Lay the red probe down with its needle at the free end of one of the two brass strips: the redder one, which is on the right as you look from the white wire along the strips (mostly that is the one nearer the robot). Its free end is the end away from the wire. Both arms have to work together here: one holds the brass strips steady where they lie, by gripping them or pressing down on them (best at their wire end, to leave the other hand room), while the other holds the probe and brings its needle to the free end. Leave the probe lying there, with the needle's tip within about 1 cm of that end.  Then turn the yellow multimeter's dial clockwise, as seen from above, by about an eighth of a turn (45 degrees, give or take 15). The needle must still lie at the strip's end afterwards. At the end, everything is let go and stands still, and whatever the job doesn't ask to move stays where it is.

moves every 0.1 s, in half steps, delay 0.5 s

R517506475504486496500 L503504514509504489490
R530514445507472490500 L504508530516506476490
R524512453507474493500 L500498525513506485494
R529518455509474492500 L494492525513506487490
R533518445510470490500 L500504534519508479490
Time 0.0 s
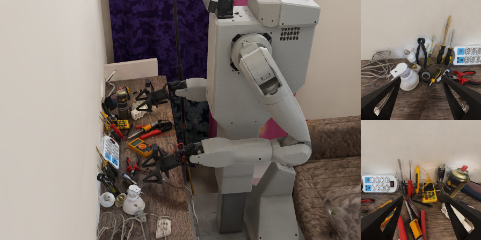C534 R442782705407534489488501599089e601774717 L459789583409540490490502599089e616773606

R529514449509474492500 L500502528514506483493e479510484
R527514456510476493500 L496494527513504485489e475512483
R531516449510470490500 L500500531516508479489
R529514449506472492500 L498502521511506483494
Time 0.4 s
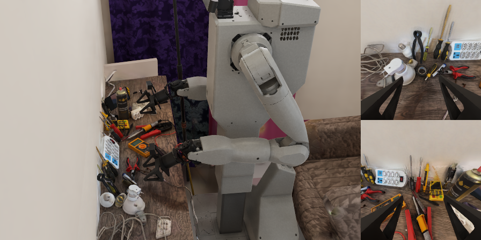C534 R446783698410538477475499597089e602773723 L460790586414552496493496600077e613774605

R524512459509474494500 L494496525513506485490e476492330
R533516448511470492500 L501502530514508477490
R530514451509474492500 L506506520511508477494e465474296
R521510459509476494500 L507508533516512470489e441468289
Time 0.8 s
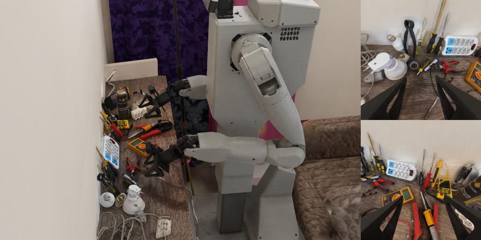C534 R452785688418544464459496591089e602771732 L461792592424564505495486599060e609775603

R527512451510470493500 L508510540520512463489e421462294
R526512452507474493500 L510512530517512466494e428462324
R523512461509476494500 L511512534519512462490e418464345
R529516452511472492500 L512514535520512458490e410464364
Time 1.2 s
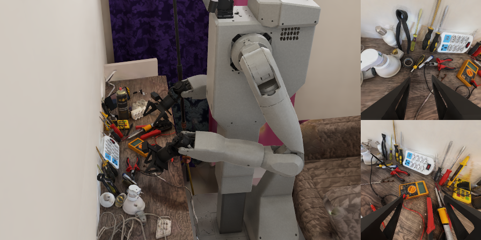C534 R460789678430552452441496581089e600770742 L461792596429569512496479598046e605776589

R527512454507474493500 L507508527516510468494e424466389
R519512465509476494500 L503506525516510470490e428476422
R520516463510474493500 L500504520513510473489e438482446
R526516458509474492500 L494502514510506482493
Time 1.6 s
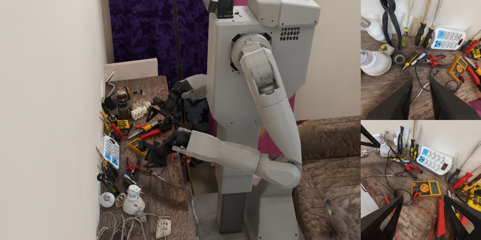C534 R465791670441557443429496570089e594769749 L461792602438575522497470595033e598773568

R513510470509482497500 L496500518510504487494
R511512477509484497500 L500502517509502489494e464476455
R517512475506484494500 L503506520510502487500e461466440
R510510482506488497500 L500502506506504489500e458462435
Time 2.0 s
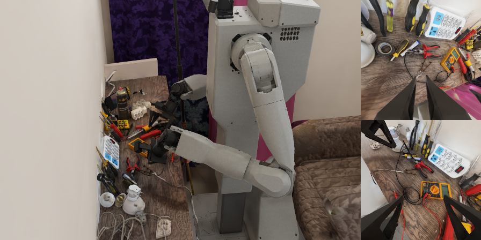C534 R471793660455562436418497557089e586769754 L464794608457583534496460592017e587768551

R504508487504490499500 L487496487500500494500
R506508489503492497500 L493498496501500496500
R506510492504492499500 L503502511506500494496e473470459
R509508489504492499500 L506506511504502493500e468460447
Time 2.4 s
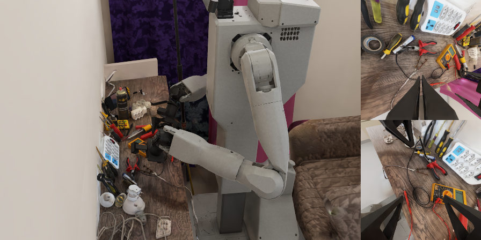C534 R476794653466566433411499545089e578770757 L464795614467584542495454588004e580767547

R510510487504490496500 L497502497503502494500e464458446
R504508490506492497500 L483494486500498497500
R500508497e492504494 L493498496
R499506501e501502493 L501502507e492490489
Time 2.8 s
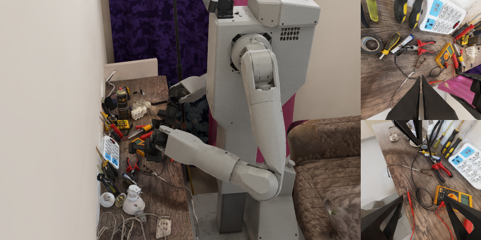C534 R477795650471568432408500540089e574770758 L463794613471585544494452588002e574762539

R500506500 L503504506e494490489
R497504500
R497504503 L493496493
R497504503
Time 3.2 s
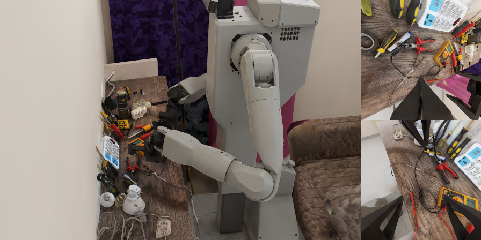C534 R479796648475569432406500535089e571771758 L463794614474585546494451587000e569756532

R497502503
hold
hold
hold
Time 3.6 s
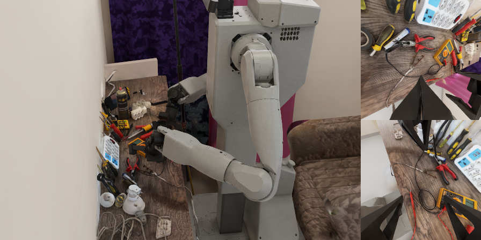C534 R479795648475570433406500534089e571771758 L464795615475585547493450587000e568755531

R513522501503492500482 L500526514490498496500
R527544502504484499482 L498554527482498490500
R524538502504486499490 L497538528487498493500e453500504
R525538500506486497482 L491530531489498494500e431474478
R523534497506484500482 L486532511483498494500
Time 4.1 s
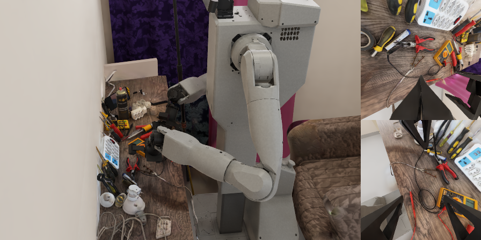C534 R479796648476570433406500534089e571771758 L464795615475585547493450587000e568756531

R524532496504486499490 L477532506479498496500e394440458
R520530500504488499484 L484538513482498493500e390438465
R518524499503490500484 L487538513482498493500e387434471
R520522497503490500491e500500500 L486536508480496494500e390436474
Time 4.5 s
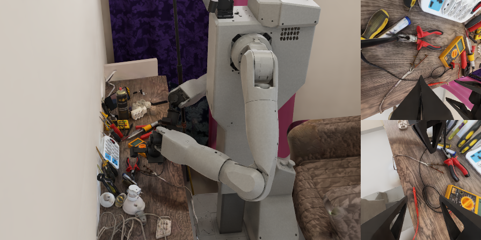C534 R482803649482572433404501527065e570770761 L466804620481590540489458590000e562757534

R516520499503492500500e503500497 L482532501482496496500e397438481
R516516496501494499500 L484528501483496497500e405444487
R511510494 L484522498486498497500e422454492
R514510494501494499494 L483518500487498499500e432460497
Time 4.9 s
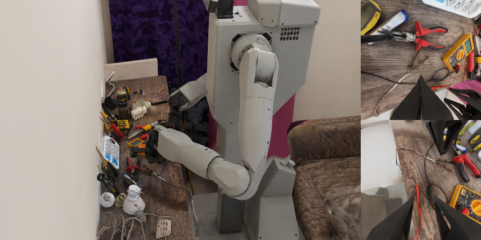C534 R486808648487574434402500519037e568769763 L465809623483593534487464592000e550751529

R514510494501492499494 L482512501490498499500e441468500
R514512494501492499500 L482506504492498500500
R509510497 L484502507
R507506499 L490498507
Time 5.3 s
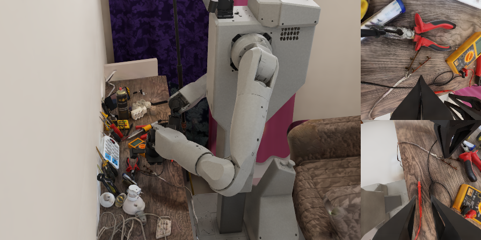C534 R487812649490575435401499515033e567769763 L465813625486595527485471594000e539745526

R509504497 L497500503
R509502497
R509502497
R509502497
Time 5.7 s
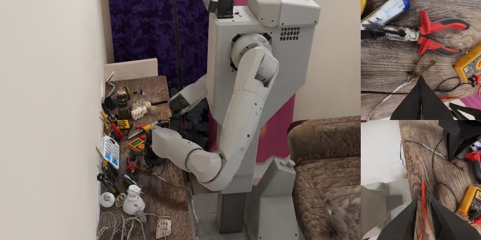C534 R489813648492576435401500512026e566769763 L464817625488597521483477596000e530739526

R507502496
R506500497
hold
hold
hold
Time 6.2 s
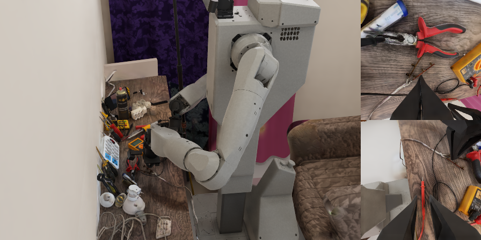C534 R489814648493576435401500512026e566769764 L463817625487597521483477596000e528739526

hold
R500506500 L499506501
R497512500 L499510501
R497510500 L497508500
R496508501 L500506500e487486496
R494504500 L500506497e484482496
R494504500 L494502494
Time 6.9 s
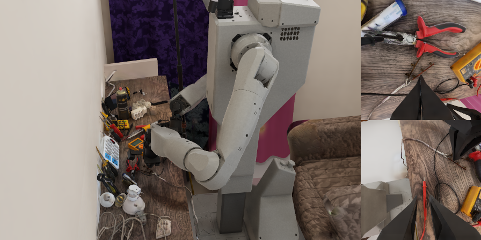C534 R490814648493576435401500511026e566768764 L463817625487597521483477596000e528739526

R500500500 L500500500
R500500500 L500500500
hold
hold
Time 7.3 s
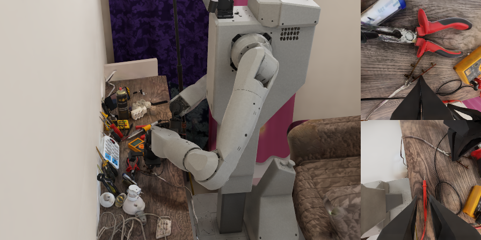C534 R490816648494576435401501510026e566768764 L464819626488597521483477596000e528739527

L501502499
L500504497
hold
hold
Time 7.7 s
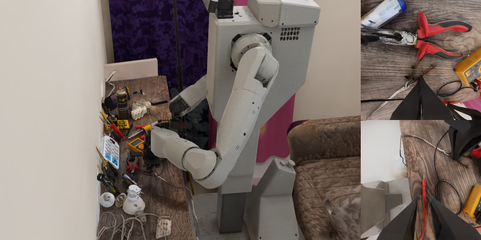C534 R489817649493576436401500511026e566768764 L463819626487597521483477596000e526738526

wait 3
L503504497
L503506497
L503506497
L503506497
L503504497
L503504497
L503504497
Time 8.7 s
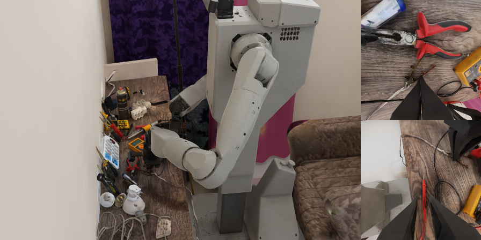C534 R489816649493576436401500511026e566768764 L463819626487597521483477596000e526738526

L503504497
L503504497
L503504497
R499506499 L503504497
R497512497 L503504497
R497514497 L503504497
R500510497 L503504497
R501508496 L503504497
R501508496 L503504497
R503508497 L503504497
R503508497 L503504497
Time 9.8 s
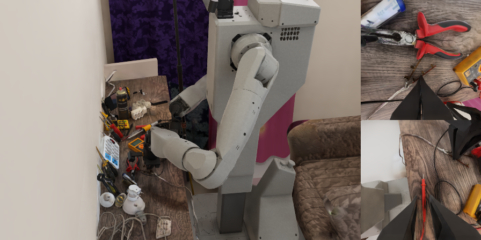C534 R489818649493576436401500511026e566769764 L463819626487597521483477596000e527737526

R504512496 L503504497
R504514499 L503504497
R500500500 L503504497
L503504497
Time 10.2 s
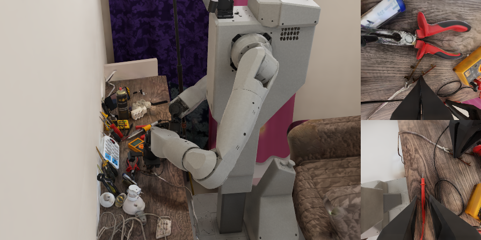C534 R489819649493576435401500511026e566769763 L463819626487597521483477596000e527737526

L503504497
L503504497
R501504499 L503504497
R501504499 L503504497
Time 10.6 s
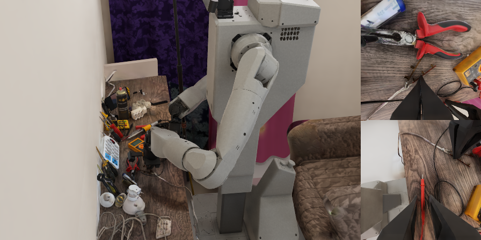C534 R488819648493575435401500510026e566769763 L463819626487597521483477596000e527737526

R501504499499500501474 L503504497
R503504500499500501474 L503504497
R499502501500500500487 L503504497
R499500501500500500495 L503504497
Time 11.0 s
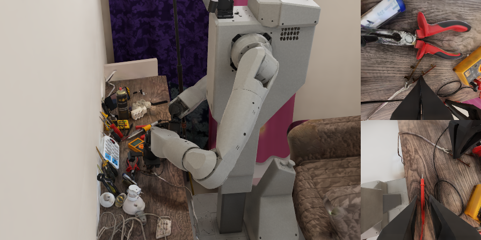C534 R488819649493576435401500511026e566769763 L463819626487597521483477596000e527737526

R500500500500500500495 L503504497
R501502501500500500495 L503504497
R497486500500502500495 L503504497
R494472500500506500495 L503504497
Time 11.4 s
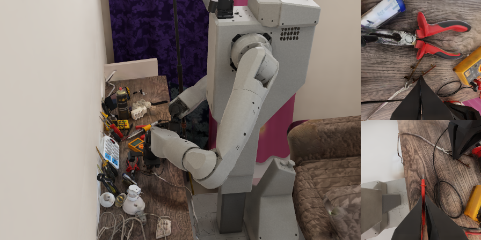C534 R488819648493575435401499511006e566769763 L463819626487597521483477596000e527737526

R479462496500518500495 L503504497
R462456493499528501495 L503504497
R448464484499532501495 L503504497
R444472477496532499495 L503504497
R437484476496532501495e520534415 L503504497
R439496481496528501495e520530418 L503504497
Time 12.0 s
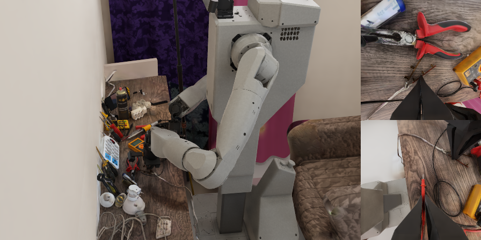C534 R487817649491576436401500514006e566769762 L463819626487597521483477596000e527737526

R456504484497522500495 L503504497
R468506487499520499495 L503504497
R468506496500520500495 L503504497
R473506498500518500495 L503504497
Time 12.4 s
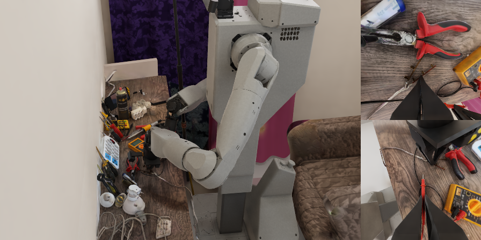C534 R477811646477576439406499534006e569773753 L463819626487597521483477596000e527737526

R482504496497512500495 L503504497
R486504497497510500495e522508456 L503504497
R484506501500514500495e530506448 L503504497
R487508499499518499495 L503504497
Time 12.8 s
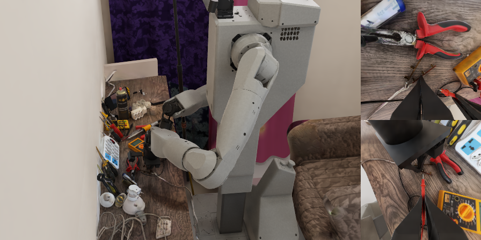C534 R469812644468576443412499548006e572778741 L463819626487597521483477596000e527737526

R494508491496520499495 L503504497
R494508500499516499495 L503504497
R497504503499508499495 L503504497
Re509500486 L503504497
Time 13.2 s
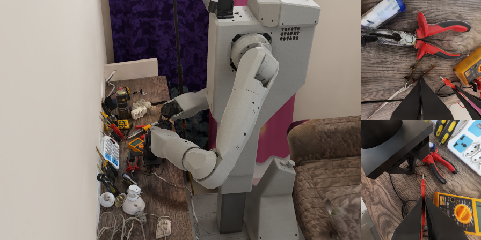C534 R465814644462576447417498555006e575779733 L463819626487597521483477596000e527737526

R497498506e506500492 L503504497
R496498504 L503504497
L503504497
L503504497
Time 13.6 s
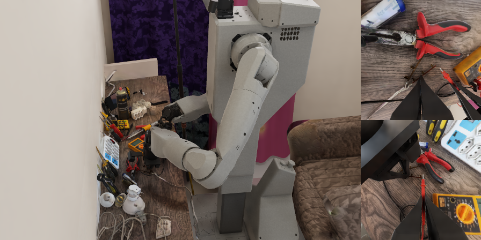C534 R464815642458575450423499564006e580780725 L463819626487597521483477596000e527737526

L503504497
L503504497
R500504503 L503504497
R503510506 L503504497
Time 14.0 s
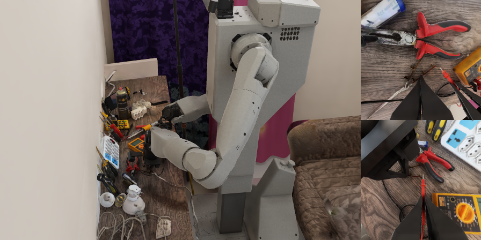C534 R463816643458576450423499564006e581780723 L463819626487597521483477596000e527737526

R506514506 L503504497
R506516503 L503504497
R503516503e513500479 L503504497
R499510501e513500479 L503504497
R500504497 L503504497
R504502496 L503504497
L503504497
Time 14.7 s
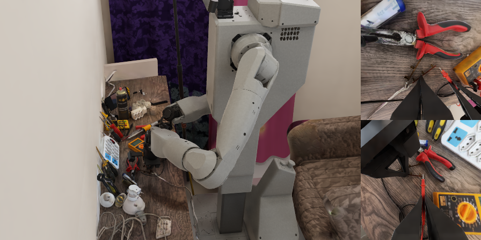C534 R464817643457575450423499564006e582780723 L463819626487597521483477596000e527737526

L503504497
L503504497
L503504497
L503504497
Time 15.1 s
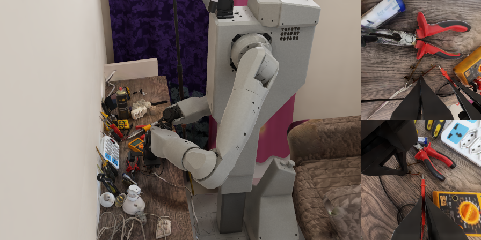C534 R464818644457575450424499565006e583780721 L463819626487597521483477596000e527737526

R500500500500500500515 L503504497
R500500500500500500515 L503504497
R500500500500500500513 L503504497
L503504497
L503504497
L503504497
L503504497
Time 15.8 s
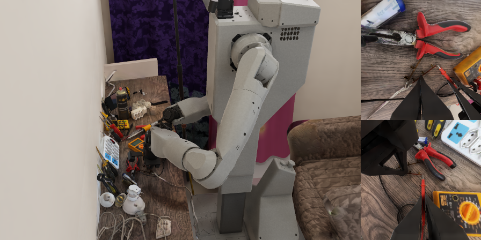C534 R464818644457575450424499565013e584780721 L463819626487597521484477596000e527737526

R500498500 L501500499
R500494500 L501496499501500499500
R500482500 L499486501504500499500
R500474500 L497478503506500500500
R499456499e506500483 L496460504507500501500
R499448499e506500477 L491446506508500503500e494470480
R497462497 L491458506508500503500e492476486
R496482499 L486474500
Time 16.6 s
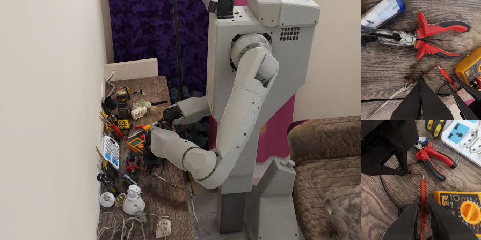C534 R464818644457575450424499565020e584780720 L463819626487597522484476596000e527737526

R496498504 L493488501
R497500506 L500494503
R496500504 L497496503
L497496503
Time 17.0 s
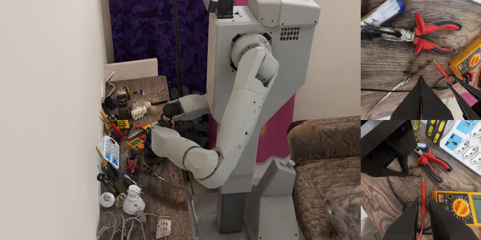C534 R465811643458575450423499564020e584780719 L464814626487596526484472595000e527735524

L499496501
hold
hold
hold
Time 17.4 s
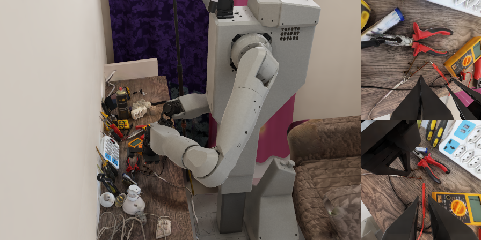C534 R464810643457575450423499564020e584780718 L462812626486595527484471594000e527733523

R513480518500500500510 L496486518497496503514
R522458537500500500510 L494474534496492507509
R525448543500500500506 L494466548499492507507
R525462554501504501513e544486510 L491468559500494508504
R524466558499506501513e555482499 L485476559497492511505
R525474554499508501508 L483476556497494511505
R525476548496506501517 L474476559497492511507
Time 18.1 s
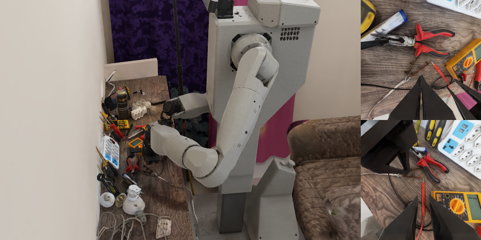C534 R465807645457575450424500565026e585779719 L462812626484596524481473594005e526733524

R518480561494508503516 L476482563497492511506
R515482567497508503509e552480485 L481488566496494510500
R521486564499508501516e555478476 L480492562496494510500
R519482560494510503516 L484500555497496508500
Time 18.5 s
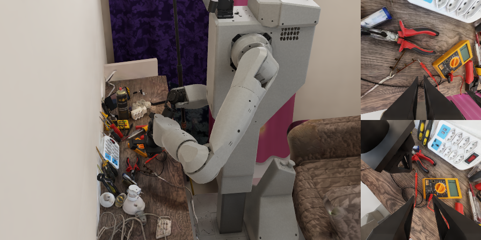C534 R469800657455576453426498567040e593777723 L462808636478595522477473594012e518732528

R518482555493510501510 L481500549499496510500
R518488552497508500515 L490504532
R514488543499506501514e530486479 L497506520
R511486531497504503509e526488472 L496502513
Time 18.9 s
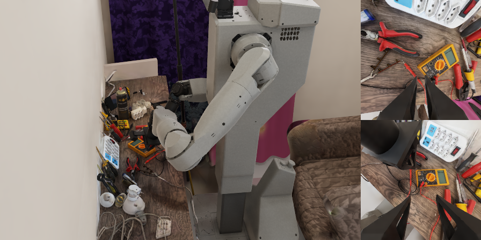C534 R471796670451574454430498571059e601773724 L459807647471594518472474592017e503727536

R508490526496504501500 L496504507
R508492517496502501500 L497504506499498501500
R504494516 L501502507
R503494511499502501506e507496482 L501504510
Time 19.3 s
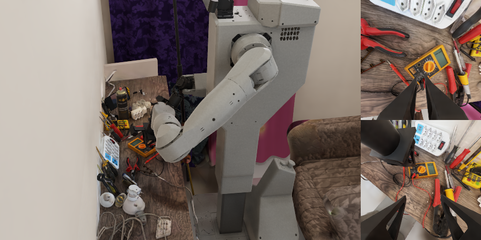C534 R474794682447572456435499576080e609770721 L457807655467593516471474592017e495726544

R504494510499502501506e507498479 L496504513
R503492511 L494506514
R506492509 L496506516
R503494514499502501500 L496506516
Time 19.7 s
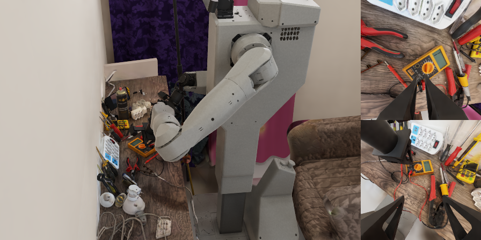C534 R475792688445571456437499578085e612768718 L457808656466593515470474592017e494726546

R503494506e504498490 L499506510
R503498500 L503502506
R503496494
R500496497
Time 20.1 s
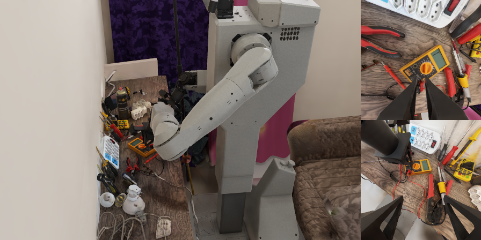C534 R476791690444571457438499578090e614767716 L456809658466593515470474592017e493727548

hold
hold
hold
hold
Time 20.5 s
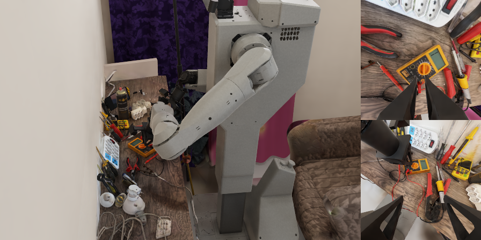C534 R476791692444570457439499579090e614767715 L455809659466593515470474592017e493727549

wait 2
L493506504
L489510508
L486510511
L489508511
L491504508e507516507
L494508508e511520506
L497514506
L501516501
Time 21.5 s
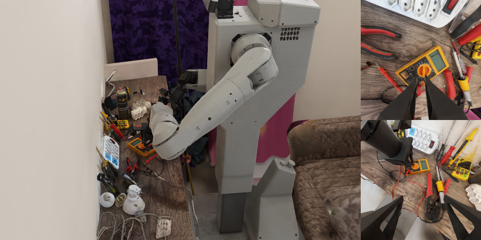C534 R476791692443570457439499579090e614767715 L454811660466593514470475592017e492728550

L500508503
hold
hold
hold
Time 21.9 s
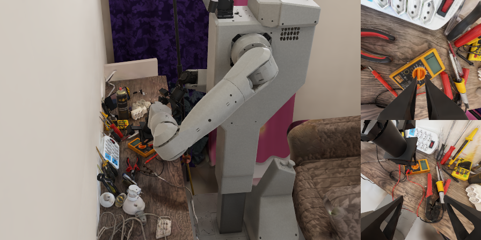C534 R476791692443570456439499579090e614767715 L452811662466593515470474592017e493730552

hold
L499502499
L494504497
L494506497e510514499
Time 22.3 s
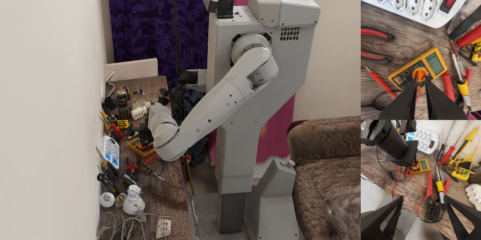C534 R476791692443570456439499579090e614767715 L452813662466593515469474592017e493731552

L494508497e513518499
L501510499
L503510497
L499506496
L497506497
L500508497
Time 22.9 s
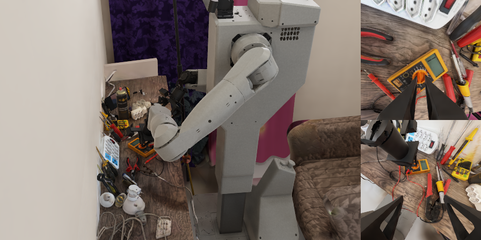C534 R476791692443570456439499579090e614767715 L451813662466593515471474592017e493732552

L500510497e511514500
L500500500
L500500500500500500500
hold
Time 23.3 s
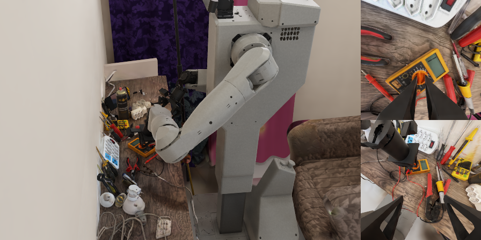C534 R476791692443570456439499579090e614767715 L451815662466593515470474592017e495734553

hold
L500502497500500500494
L500504497500500500494
L501506499500500500485e508512500
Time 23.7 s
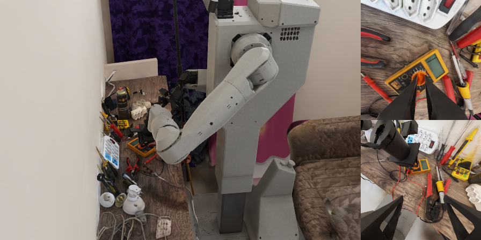C534 R476791692443570456439499579090e614767715 L451815663465592516471473592017e495735553

L500504500500500500489e510514501
L503506500500500500495
L501504499499500499495
L500502497499500499495
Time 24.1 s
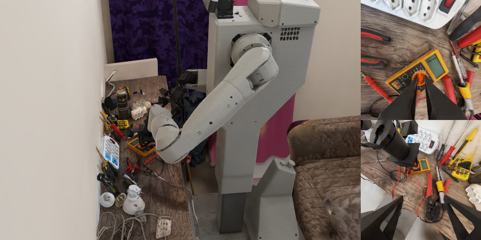C534 R476791692443570456439499579090e614767715 L451815663465592516471473592013e495734553

hold
L500504497
hold
hold
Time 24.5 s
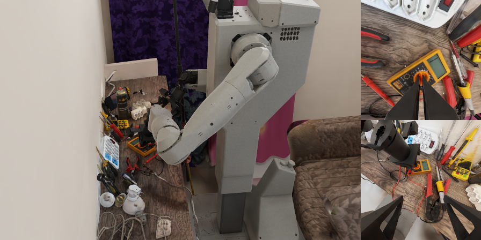C534 R476791692443570456439499579090e614767715 L451815663465592516471473592005e496736553

L499502496
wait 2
L504508496
L509514494
L511518494e524524496
L513524493e530530493
L518528490
L520530489
L518530487499514496495e530524487
L518528487499528496495e535526482
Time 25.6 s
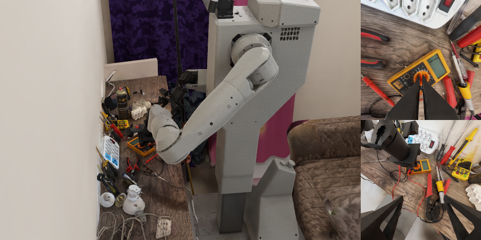C534 R476791692443570456439499579090e614767715 L450815663465592516471473592005e496735553

L523530486499534496495
L521530485497534494495
L520528486497536494495e521510485
L520528486494536494496e527518487
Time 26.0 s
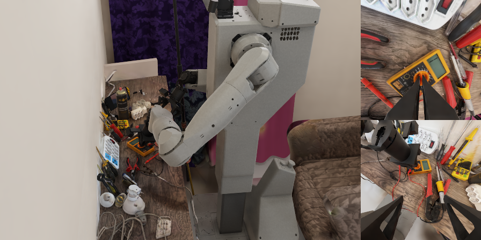C534 R476791692443570456439499579090e614767715 L450815663463591517474472592005e498738553

L523530486494534494496
L521530485494536494496
L520528483496536496496e511502489
L520528483496536496496e517510492
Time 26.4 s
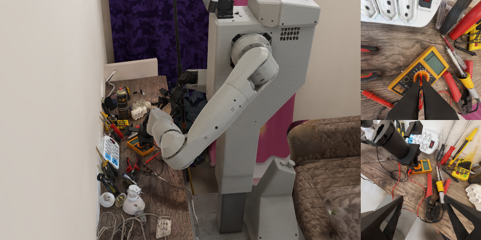C534 R476791692443570456439499579090e614767715 L450815664467591526496471596005e501738550

L521530485494534494496
L520530483494536494496
L520528483494536494496e506504497
L520528483493536496496e508508500
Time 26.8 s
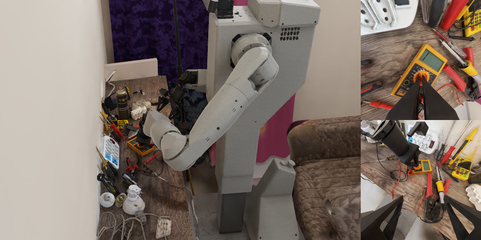C534 R476791692443570456439499579090e614767715 L450815664474591533520472594005e502738548

L521530485493520496496
L521530485496508496496
L520530483496502496496
L520530483494502494496
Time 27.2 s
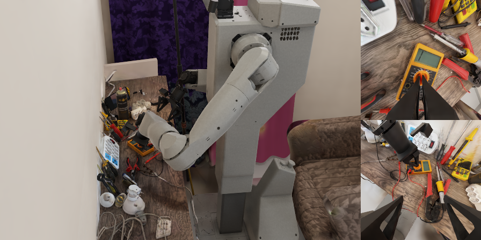C534 R476791692443570456439499579090e614767715 L450815664483591538543472586005e501737547

L521530485493502496496
L520530483493502496496
L520530483493502496496
L520528483493502496496
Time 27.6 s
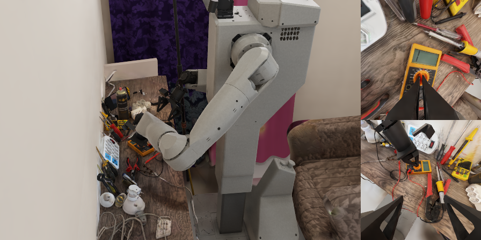C534 R476791692443570456439499579090e614767715 L450815664487591540553472580005e501737548

L511512489493502496496
L503494497493502496496
L504496496494502497514
L503500497499502499508
L501500499500500500507
L501502496
L500500494
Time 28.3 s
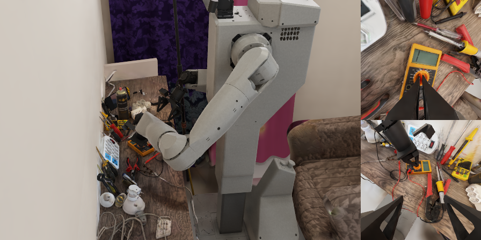C534 R476791692443570456439499579090e614767715 L450815664488592538553473581005e501737548

L500502494
L500488497
L500474497
L503448497501500499509
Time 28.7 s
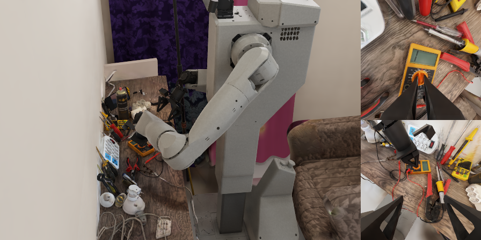C534 R476791692443570456439499579090e614767715 L451815664490592537553473581013e501737548

L503426497503500500509
L500410494504502501529
L500412486503502503525
L504432482503500503530
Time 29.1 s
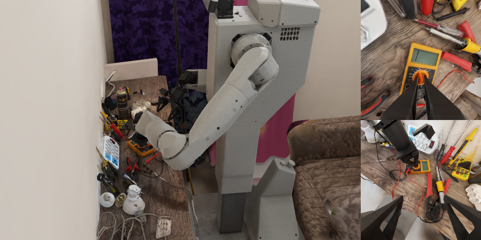C534 R476791692443570456439499579090e614767715 L451815663490593536552475581013e501737548

L507446482504500501517e493452467
L504468490503500500510e490462482
L496478499
L489480508
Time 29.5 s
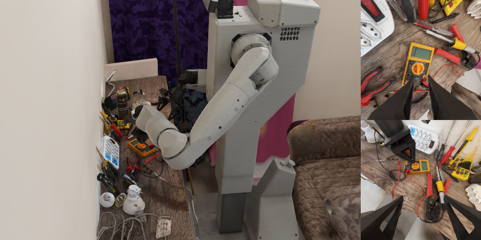C534 R476791692443570456439499579090e614767715 L453803660491593535552474581036e501733544

L500490511
L501492510
L500494508
L500496506
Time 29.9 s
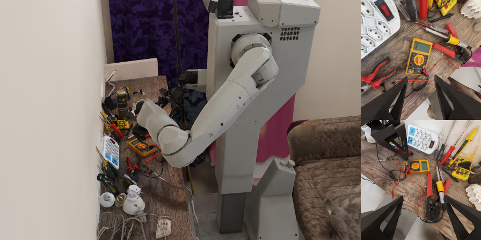C534 R476791692443570456439499579090e614767715 L454796656491593535552474581058e500726538

L501496504
hold
hold
hold
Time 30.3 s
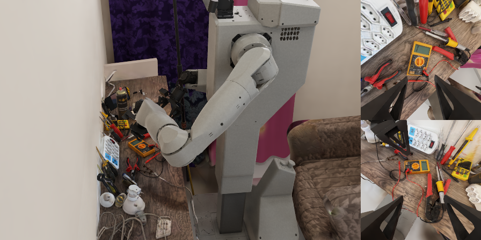C534 R476791692443570456439499579090e614767715 L453795656490593536552474581059e500726538

hold
hold
hold
hold
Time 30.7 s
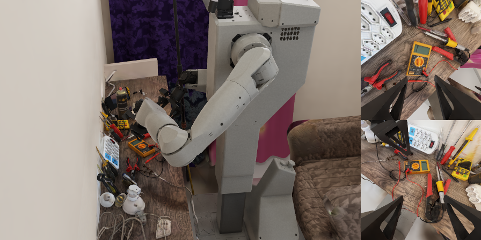C534 R476791692443570456439499579090e614767715 L453795656490593536552474581059e500726538

hold
hold
hold
hold
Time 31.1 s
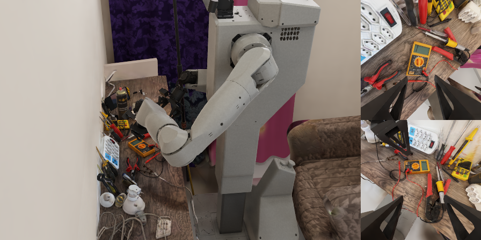C534 R476791692443570456439499579090e614767715 L453795657490593536552474581059e500726538

hold
hold
hold
hold
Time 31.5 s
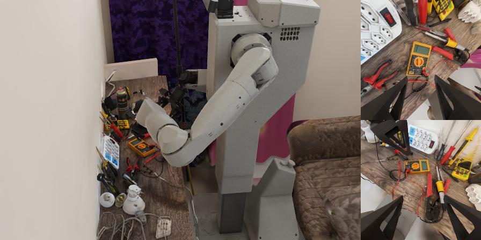C534 R476791692443570456439499579090e614767715 L453795657490593536552474581059e500726538

done
